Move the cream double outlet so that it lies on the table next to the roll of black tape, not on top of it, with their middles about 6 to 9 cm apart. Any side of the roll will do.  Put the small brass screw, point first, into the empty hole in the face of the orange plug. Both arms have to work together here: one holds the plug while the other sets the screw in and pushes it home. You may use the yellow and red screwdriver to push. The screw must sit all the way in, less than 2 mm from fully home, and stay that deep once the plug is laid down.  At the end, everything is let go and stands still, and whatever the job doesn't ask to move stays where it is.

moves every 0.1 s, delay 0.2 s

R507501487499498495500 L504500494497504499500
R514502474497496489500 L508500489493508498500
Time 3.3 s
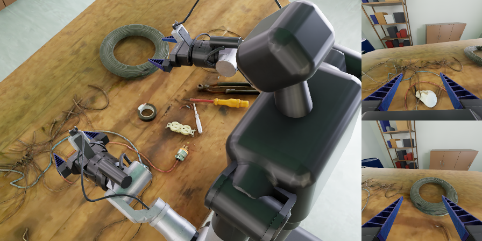C558 R475761489412526540542501591104e591758429 L413766398429529564568502573104e513758314

R523502456496493483500e515495517 L512500481489513497500e470482453
R529502446495491480500e513493526 L516499477487517495500e464474446
R531502441496490478500 L517500473485518495500
R529500440495490478500 L516499473485517496500
R528499441495490479500 L515499473485517496500
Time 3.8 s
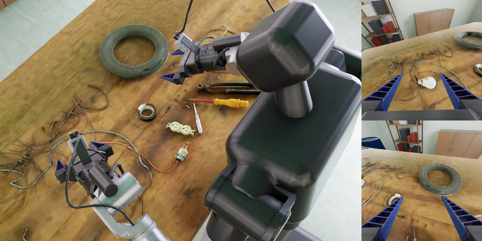C558 R488765467422557527531497595104e592755437 L420766389450547573585508553104e501749298

R529499442495490479500e471485532 L515499473486517495500
R529500441495490479500e477450582 L513499473486516495500
R530501445497489478500 L514499474486517495500
R528504458499491480500e466429569 L514498474486517496500
R522502472501493485500e468450535 L514499473486517496500
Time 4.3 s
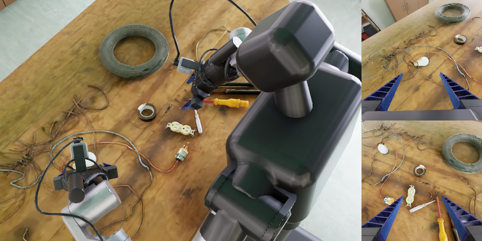C558 R503766436446584506514502599104e582744454 L430766376480570569598509520104e488733285

R509500487501496493500 L515499474486517495500
R501500497 L515500474485517494500
Re501484510 L511499480489513496500
Re501479513 L507499487493509497500
L504500494496504498500
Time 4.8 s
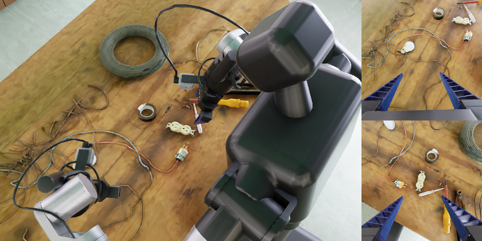C558 R509767429458591503508500600104e572727469 L438766363504585552599502489104e479722283

hold
hold
hold
hold
hold
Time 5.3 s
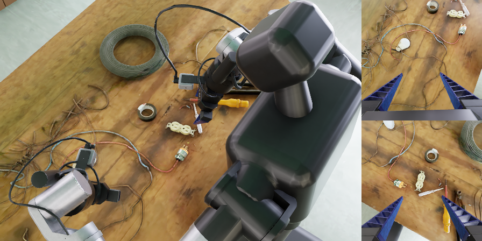C558 R509767429458591504508500600104e572724472 L439766362508587549599500485104e477719284

hold
hold
hold
hold
R493510500499504497484
R487520499498509493484
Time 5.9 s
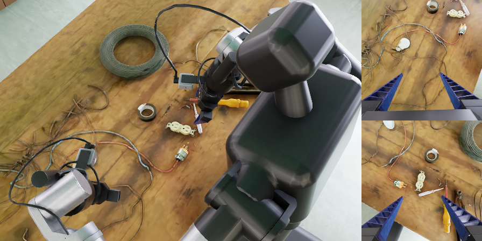C558 R509767429458591504508500600104e570723471 L439766361508587549599500485104e477719284

R479534499497514488462e469499488
R473543501497517485470e462496484
R477536502499514488470
R485525501499510491484
R492512501499505496492e488494496
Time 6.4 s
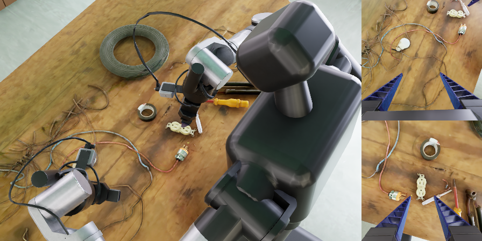C558 R499783428477597507530501595055e560723466 L439766361508587549599500485104e477719284

R497504501e496492502
hold
hold
hold
hold
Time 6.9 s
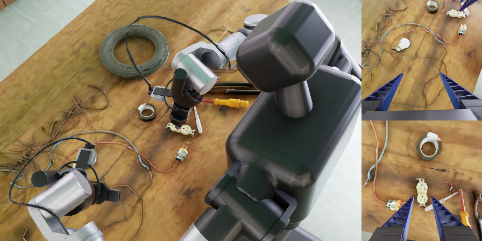C558 R497786429481598507534500594048e556723464 L439766361508587549599500485104e477719284

R501505500
R502510499
R504516498
R504519498e501496503
R503518499e499493504
R501515502
R500511501
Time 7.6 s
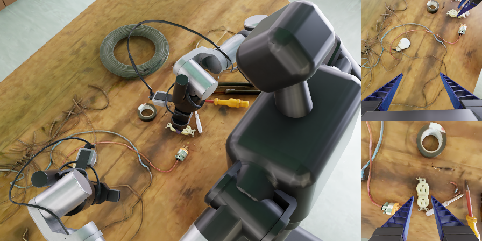C558 R497793428481598506534501594048e557724464 L439766361508587549599500485104e477719284

R501508500
R501505499500500499460
R501502499500500499460
R501501499500500500466
R501501500500500500473
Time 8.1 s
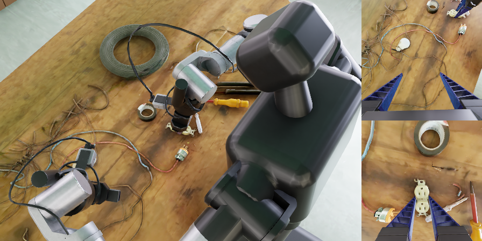C558 R497796428481598507535500594029e557723465 L439766361508587549599500485104e477719284

R501501500500500500473
R502501500500500500473
hold
hold
hold
hold
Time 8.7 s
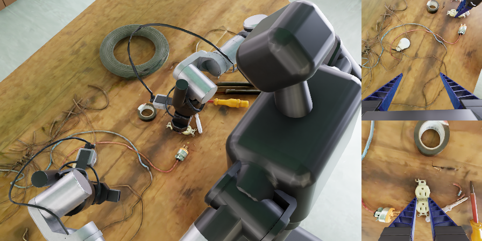C558 R497796428481598507535500594029e556723465 L439766361508587549599500485104e477719284

R500490500
R500480500
R493466500
R490460500
R468472499e474475495
R449487498e464478483
R441498498
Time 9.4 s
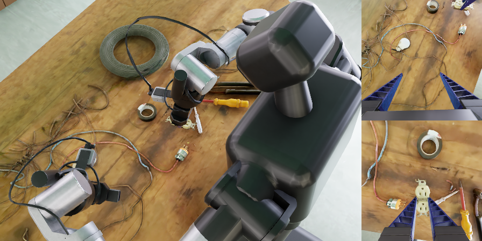C558 R493784427481598506535501594029e551718463 L439766361508587549599500485104e477719284

R443504497
R459513499
R475520501
R490521502
R497516500
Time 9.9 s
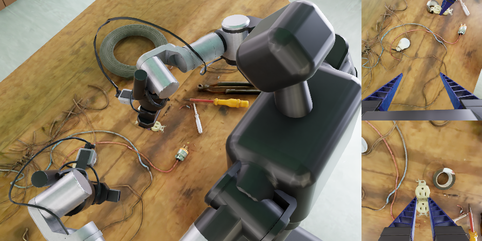C558 R470788426481598507535500594029e538714452 L439766361508587549599500485104e477719284

R500508501
R499502499
hold
hold
hold
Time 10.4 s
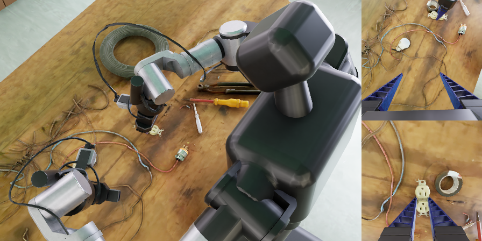C558 R470793426481598507535500594029e537716450 L439766361508587549599500485104e477719284

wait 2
R499502500
R499505500
R501507500
R502508500
R501506500
R501505500
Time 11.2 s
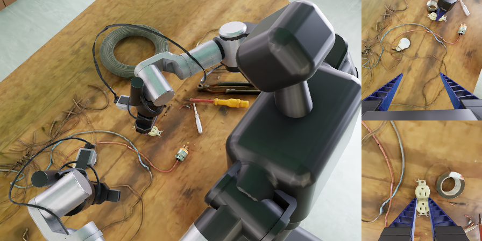C558 R469795426480598507535500594029e537716449 L439766361508587549599500485104e477719284

R501503501500500499517
R501502500500500499517
R501500500500500500514
hold
hold
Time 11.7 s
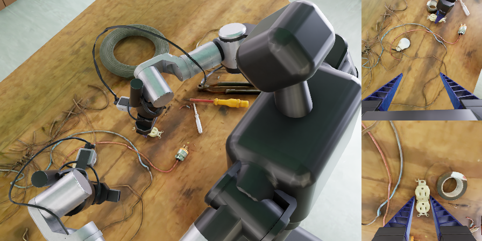C558 R469796426481598507535500594043e537717449 L439766361508587549599500485104e477719284

hold
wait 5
R500490500
R500480500
R500476502498507500500
R502478504497515500500
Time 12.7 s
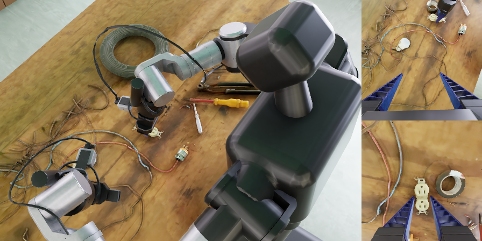C558 R470793426482598507535500594043e537716450 L439766361508587549599500485104e477719284

R504486508495523500500
R505493508494527500500
R508498509494529499496
R509499508494529499500
R508498509494529499483
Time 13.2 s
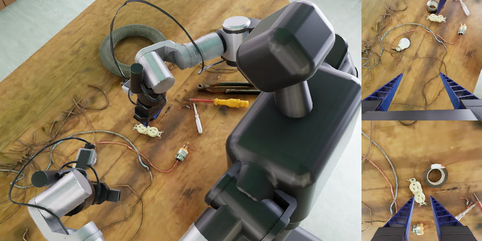C558 R473787430485599506571506570043e539715454 L439766361508587549599500485104e477719284

R508499510495529499484
R508498509495529499479
R508498509495529499487
R508498510496530499493
R508499510496530498500
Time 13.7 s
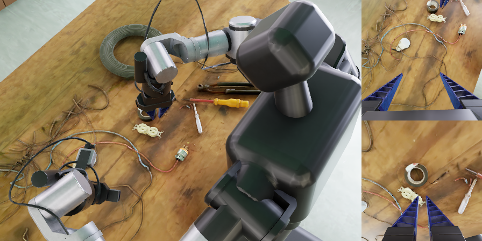C558 R478787436491599504597508522015e544717457 L439766361508587549599500485104e477719284

R508499509496529498500
R508499510497529498500e508497509
R508498510497529498500e508496510
R507498511498529498500
R507499508498529498500
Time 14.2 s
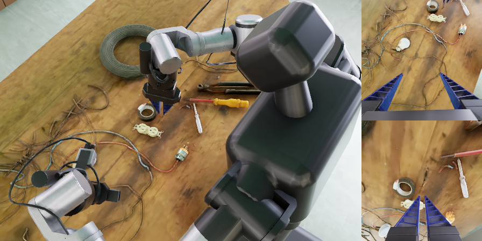C558 R482787441496600502594504466014e548719461 L439766361508587549599500485104e477719284

R507501508498529498500
R505508506499519499500
R503515505499510499500e505500503
R501516502499505500500e502499503
R500514503
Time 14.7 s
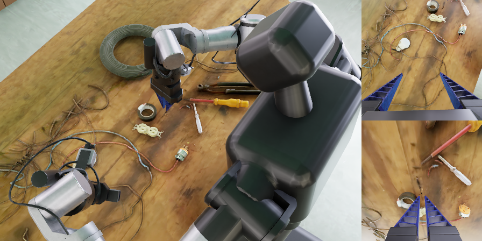C558 R486790444500600499573500432014e551720462 L439766361508587549599500485104e477719284

R499507500
R500503499
hold
hold
R499502499
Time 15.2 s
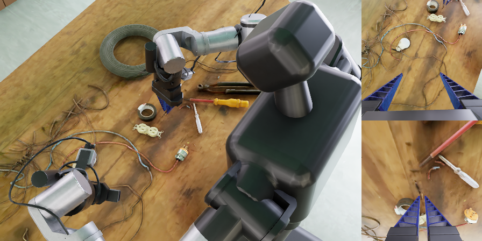C558 R486793445500600500572500430014e552721463 L439766361508587549599500485104e477719284

R498504499
R499507499500501500500
R499508499
R500507499
R500505500
R500504500
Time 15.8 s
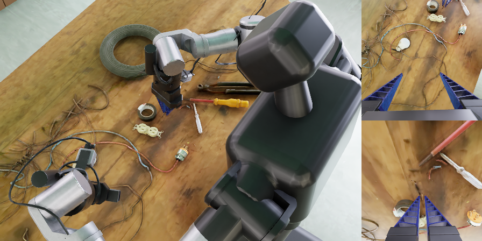C558 R485796445500600500571500430014e552722462 L439766361508587549599500485104e477719284

R499503500
R499503500
R500503500
R500503500
R500503500
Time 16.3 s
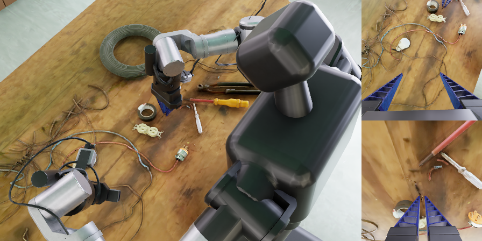C558 R485796445500600500571500430014e551722462 L439766361508587549599500485104e477719284

R500503500
R500503500
R500503500
R500503500
R500503500
R500503500
R500503500
R500503500
R500503500
R500503500500501500495
R500503500500501500495
R501502500500501500495
R501502500500500500495
R501502500500500499495
R501502501
R501502501
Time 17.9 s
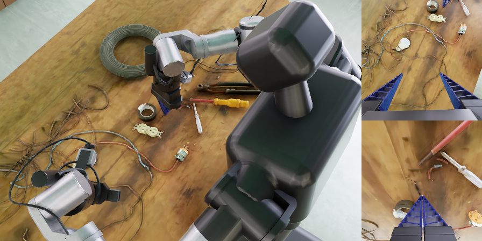C558 R485796445500600500571500429003e551722462 L439766361508587549599500485104e477719284

R501502501
R501502501
R501502501500500500508
R501502501
R501502501
R501502501
R501502501
R501502501
R501502501
R501502501
R501502501
R501502501
R501502501
R501502501
R501502501
R501496502
R502491503
R501482504
R499476505
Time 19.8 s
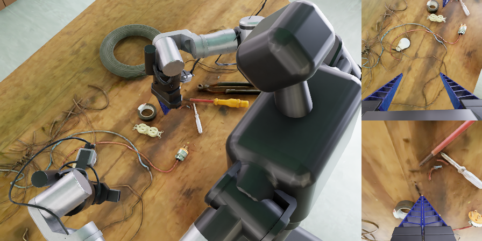C558 R486796445501600500571499429003e552721463 L439766361508587549599500485104e477719284

R497479505500490506500
R498485504500481509500
R500490502500478510500
R500491502500478511500 Le500495497
R501491502501479510500 Le500495496
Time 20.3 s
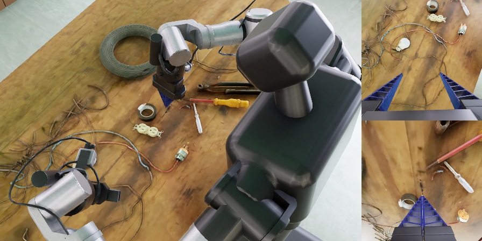C558 R486787448491600500584507447003e557718467 L439766361508587549599500485104e477719284

R501491502502479510500
R500491502502479511500
R501491503503479511500
R501491503504479511500
R500491502505479511500
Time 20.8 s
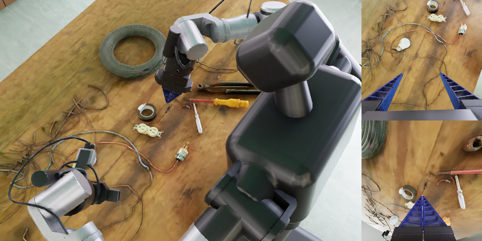C558 R486784450473596497595526484003e568717473 L439766361507587549599500485104e477718284

R501492502505480511500
R501491502506480511500
R501492503507481511500
R500492503508481512500
R501492503508481512500 L510502506497502503500
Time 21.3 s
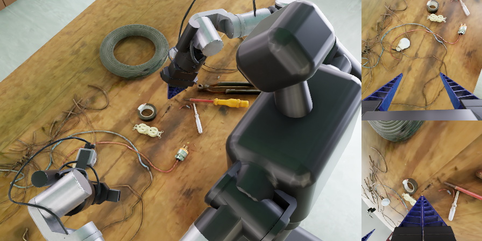C558 R487780451457590493587544523003e579715477 L439766361508587549599500485104e477718284

R501492503509481511500 L519504512493503505500
R501492503510482511500 L531506521490506507500
R501492503510483512500 L538506527487507509500
R502492503511483512500 L543507531486509509473
R502492503511483512500 L543506531486510509473
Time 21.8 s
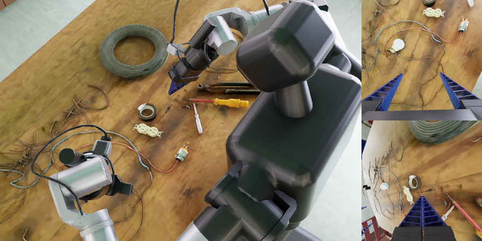C558 R488777453441580491562552559003e590713479 L449769368501594535598506481104e473718290

R501492502512484512500e520499499 L542506531486509508460e476495555
R501493503513485512500e519500498 L542506531486509508471e478492565
R501493502513485512500 L540506529485509508483
R501493504514485512500 L541506530485509507500
R502494503514486512500 L540506530485509506500
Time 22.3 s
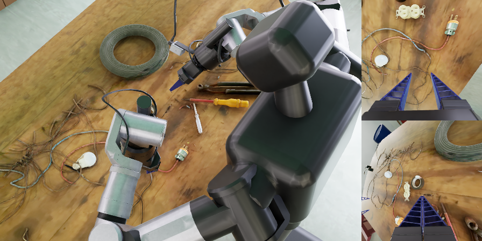C558 R488774455428568489529545584003e600711479 L471773383492599510593511466051e465716319

R503496503514487512500 L538506529484509506500e507469581
R503496502515487512500 L535507528484508507500e518471579
R503495502516488512500 L533507527484507507500
R503495502516488512500 L527514523489504504500
R502495502516489512500 L520520520495502502500
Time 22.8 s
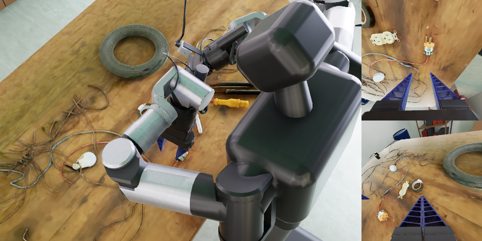C558 R489771457417554487498521598003e608709478 L492778397482597483586507450051e469709355

R502497503513492509500 L511520512e514492520
R501497502509495507500 L506515508e507486514
R499496502504498504500 L498506504
R500498501 L500502502
R499497501
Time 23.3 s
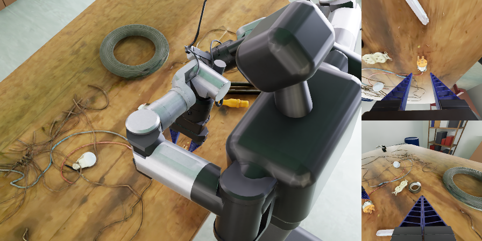C558 R490770458411544485484500599003e612709476 L498786402480596479586506449051e477707368

R499498501
R498498501
R498498501
R499498500
R499498500
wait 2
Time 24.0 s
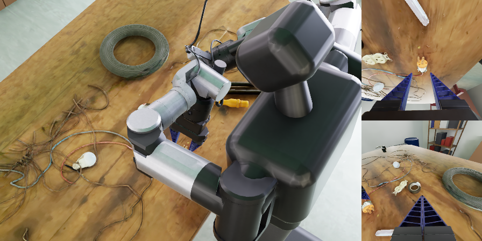C558 R490769458411544486484500599003e612709476 L498786403480596479585507449051e478707369

hold
L500504499500501500500
L499509498501502500500
L500514498
L499515497501501499500e498491501
L500515498e499488503
L496511499
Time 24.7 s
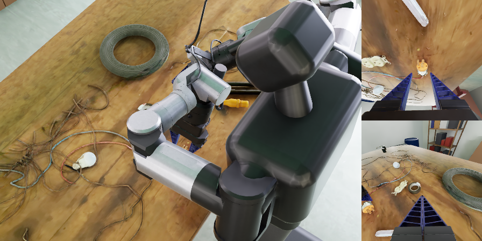C558 R490769458411544486484500599003e612709476 L499791403481596481584506447051e478708368

L499509499
L500507499
L500505499500500500460
L500502499500500500460e500495502
L500501499500500500463e500495502
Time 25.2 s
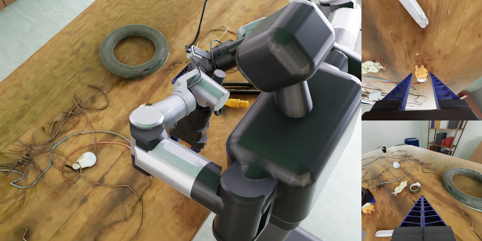C558 R490769458411544485484500599003e612709476 L498795403480596482584507446038e478706369

L500500499500500500469
L500500499500500500469
L500501499499500500469
hold
hold
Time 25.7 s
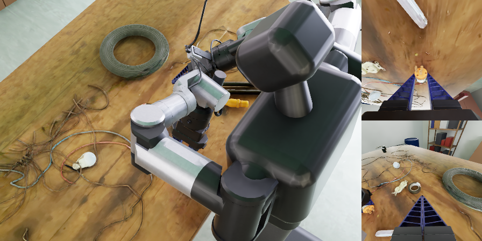C558 R490769458411544485484500599003e612709476 L498795403480596482584507446032e478705369

hold
hold
L498498499506500499490
L498495499511501499490
L498491497517502498490
L500489497522503498490
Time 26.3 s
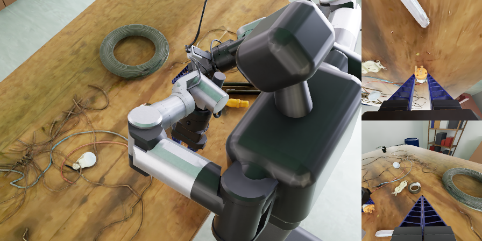C558 R490769458411544485484500599003e612709477 L497794402480597489584511447032e474704364

R501500494500496501500 L499488496523503497490
R501499489499493502500 L501488495523503496490
R503500484498490502500 L500489494522501495490
R503500479497487503500 L501489493522500494490
R504501479497486503500 L500490493522500492490
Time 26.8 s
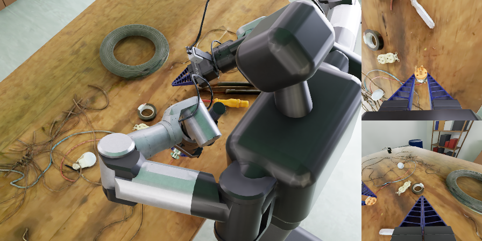C558 R490768453412540476474502597003e609704478 L495788403485594531584529454032e463701341

R504502479497486503500 L500490492521500491490
R504502479498486503500 L498492491519500489490
R503502478497486504500 L498492492519500488490
R503501478497486504500 L496493493518501486490e516497437
R503502478497487504500 L497494494517503485490
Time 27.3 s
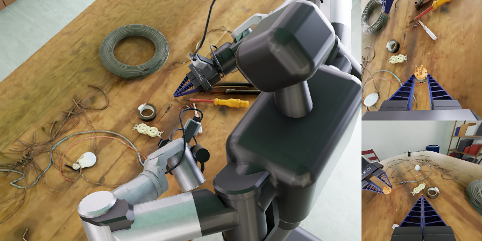C558 R492768441419532451450505586003e597696482 L493782401499576565589531466032e461701309

R502502478497487505500 L491494495516504485490
R503503478496487504500 L492496494515505484490
R503503478496487504500 L490497495515507485490
R503502478496486505500 L491498494514508485490
R503503478496487505500 L490498495514509486490
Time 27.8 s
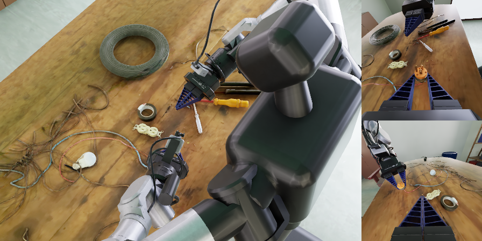C558 R494768428431521430430505571003e588701482 L493779398527549583592513462032e468702290

R502504479496487505500 L491498496514510486490
R503504478496487506500 L492500498511508490490
R502504479496488506500 L493501498507506493490
R502504479496488505500 L497501499503503497490
R501505479496489504500 L497501501
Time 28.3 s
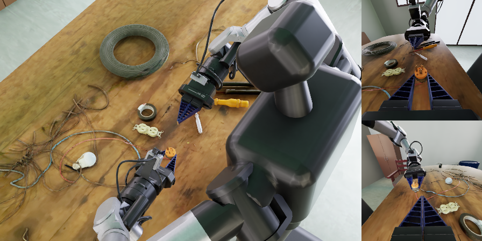C558 R496768416449508414414502551003e577709479 L491777396549522584586503449032e469710291

R497504481498494502500
R494503484
R494501487
R495499490
R496499495
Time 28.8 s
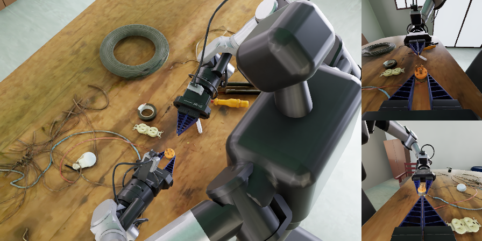C558 R495770406458503409409501542003e570715475 L490778396549521584586503449032e469712293

R498499498
R498499500
R498500500
R498500500
hold
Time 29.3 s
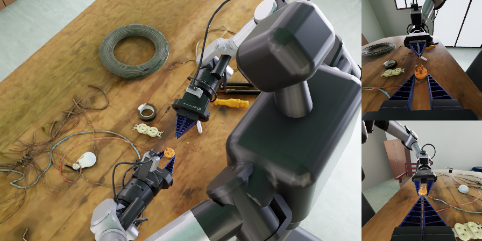C558 R494770405458503409409500542003e569715475 L490778396549522584586503449032e469712293

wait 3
R498500497
R496499494501500500500
R494498488501500499500
R493497485
R494497485500500499500
R495498487
R496499491
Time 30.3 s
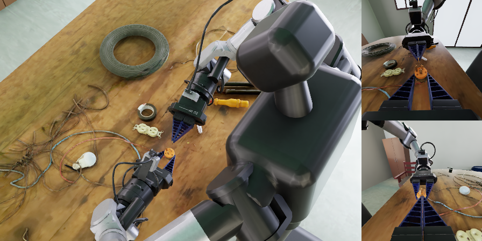C558 R491770400457505410410501543003e567715474 L490778396549522584586503449032e469712293

R498499494
R499500498
R500500499
R500501499
R500502499
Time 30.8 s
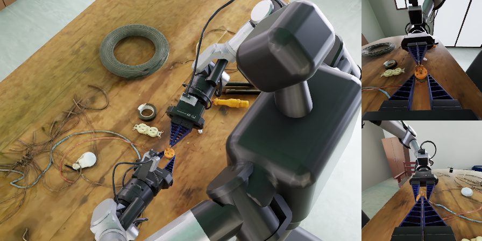C558 R490770397457505410410501543003e566715474 L490778396549522584586503449032e469712293

R500502500
hold
hold
hold
hold
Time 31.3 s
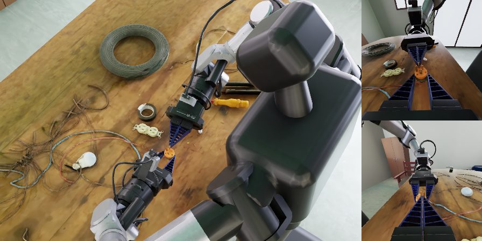C558 R490770397457505410410501543003e566716473 L490778396549522584586503449032e469712293

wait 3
R500501500
R500501499
R500501499
R500502500
R500503500
R500503500
R501503500
R501503500
hold
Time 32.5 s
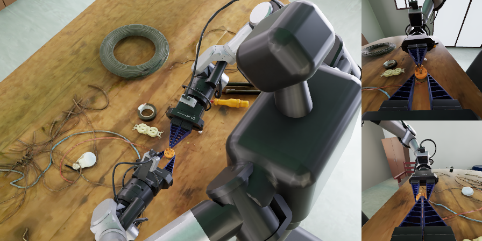C558 R490771397457505410410501543003e566717473 L490778396549522584586503449032e469712293

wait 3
R500501500
R500502500
R500502500501500499514
R500501500501500499508
hold
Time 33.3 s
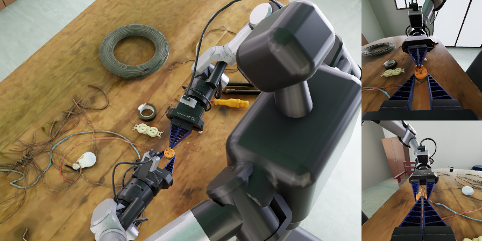C558 R490772397457505410410501543007e566717473 L490778396549522584586503449032e469712293

hold
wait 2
R500496500
R500492501
R500493500499500500495
R499497500499500500495
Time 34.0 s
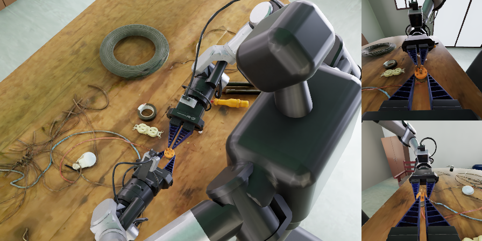C558 R490771397457506410410501543012e566716473 L490778396549522584586503449032e469712293

R499499500500500500495
R499499500
hold
hold
hold
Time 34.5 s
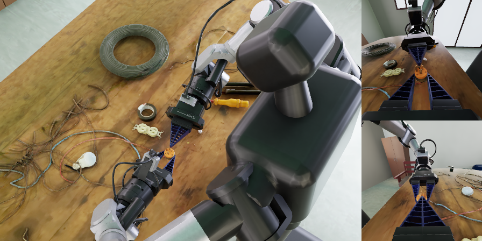C558 R490770397458506410410502543000e566715473 L490778396549522584586503449032e469712293

R500500500
R500501500
R500503500
R500505500
R501506500
R501506500
R501505500
R501504499
R501503500
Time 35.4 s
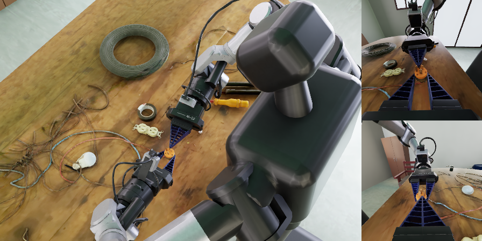C558 R490772397457506410410502543000e566717473 L490778396549522584586503449032e469712293

R501502500
R501502500
R501502500
R501502500
hold
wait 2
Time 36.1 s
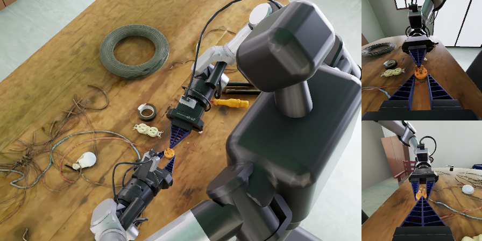C558 R490773397457506410410501543000e566717473 L490778396549522584586503449032e469712293

hold
R501498500
R501495501
R502493505
R503491509
R506492515
R508493518
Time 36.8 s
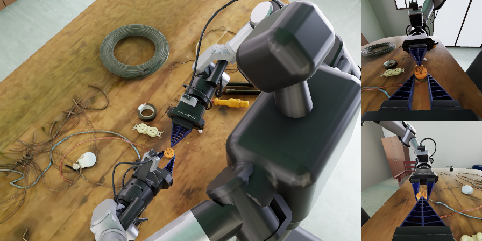C558 R491771399457506410410501543000e567716474 L490778396549522584586503449032e469712293

R507496516
R504497512
R502498506
R500499503
hold
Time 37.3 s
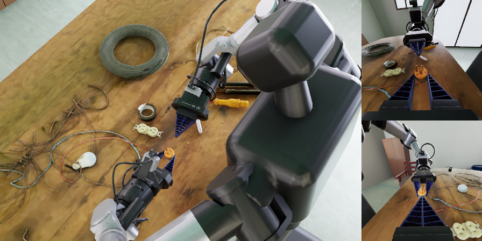C558 R494769406457506410410501543000e570713476 L490778396549522584586503449032e469712293

hold
R502499510501501500508 L501500501497497503490
R504498520501502500508 L502501501494494506490
R507498533502504499515 L503500502490491510490
R508498541504505498511 L505500502487488512490
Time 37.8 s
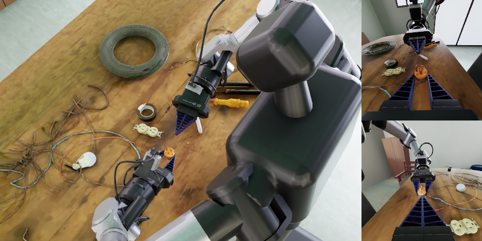C558 R495768410456507410410501544005e572711477 L490778397544528585588505453032e469709291

R509499545504505498516 L507498503487489514490
R509497543504505498511 L508499503488490514490
R509497544504505498516 L508500503487492515490
R509496544504505499512 L507500503486493516490
R506498534503504499511 L509502504485495515490
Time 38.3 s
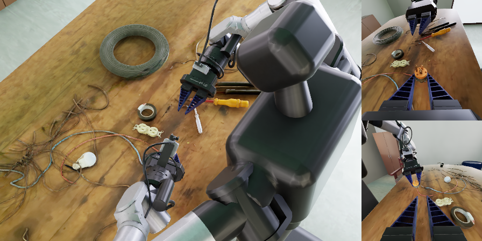C558 R499767431449514415414501551029e579705480 L490780398515556581593520469032e468703290

R504499524502503499506 L510503504484496514490
R502500511 L509504504483499513490
R501500505 L508504504482500512490
L505505504480501511490
L505506504480502510490
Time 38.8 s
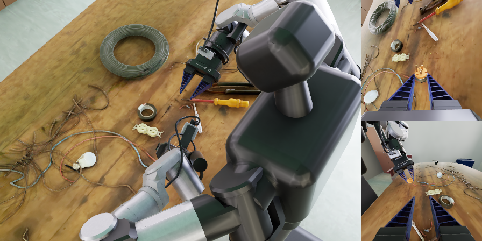C558 R501766442446517418417500555040e582703481 L493782400492580560588533467032e462706310

L502507506480502508490e503504563
L502508505478501506490e509503560
L500507507478500505490
L500507506478500504490
L500507505479498503490
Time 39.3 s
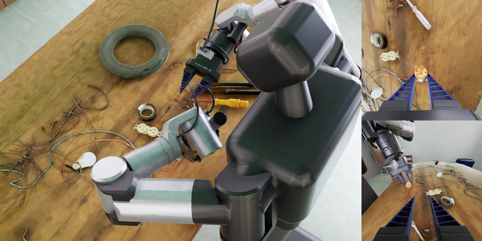C558 R501766442446517418417500555040e582703481 L497787401484596524583526451032e464708342

L500508505478497502490
L500508504478497502490
L499509504479496502490e529493542
L498510502488497501490e518491526
L494510503497499502490
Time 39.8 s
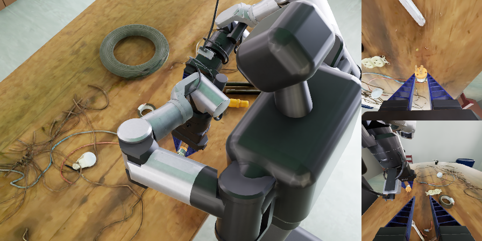C558 R501766442446517418417500555040e582703481 L499791402482597484584506446032e474708364

L497509498
Re504503500 L499507499
Re504503500 L499504498500499500517e500495502
R498499500 L499502499500499500517e500494502
L499501499500500501515
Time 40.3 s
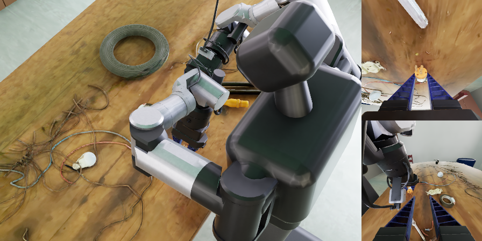C558 R502766442446517417416500555040e583703481 L498794403481596481584507447033e478706369

L498500498
L499501498
L498501499
hold
hold
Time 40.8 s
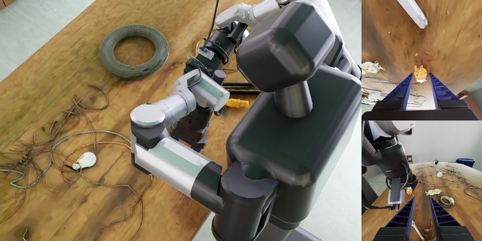C558 R501766442446517418416500555040e583704481 L498795402480596481584507447048e478705370

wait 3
L500493500
L500486500
L498475497
L495469494
L493473493e490473492
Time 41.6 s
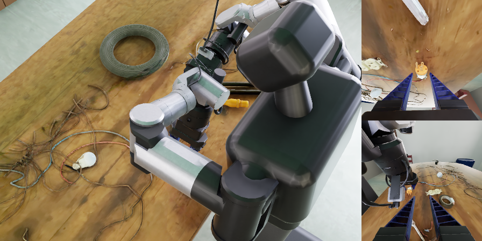C558 R501766442446517418417500555040e583704481 L497790401480596481584507447048e477702369

L494480492e492474493
L495489495
L499497499
hold
hold
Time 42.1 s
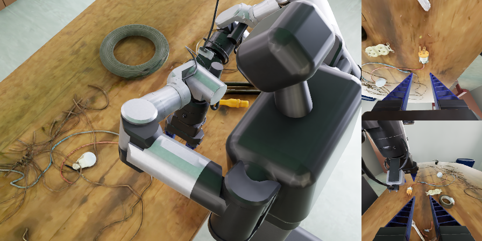C558 R501766442446517418417500555040e583704481 L494781399480596481584508447048e473694366

hold
hold
hold
hold
hold
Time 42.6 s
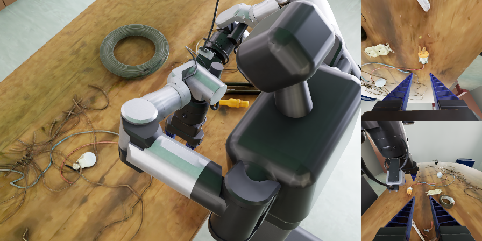C558 R501766442446517418417500555040e583704481 L495781399480596481584507447048e473694366

hold
hold
hold
hold
hold
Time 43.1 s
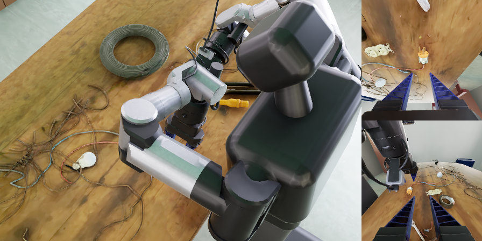C558 R501766442446517418417500555040e583704481 L495781399480596481584507447048e473693366

done
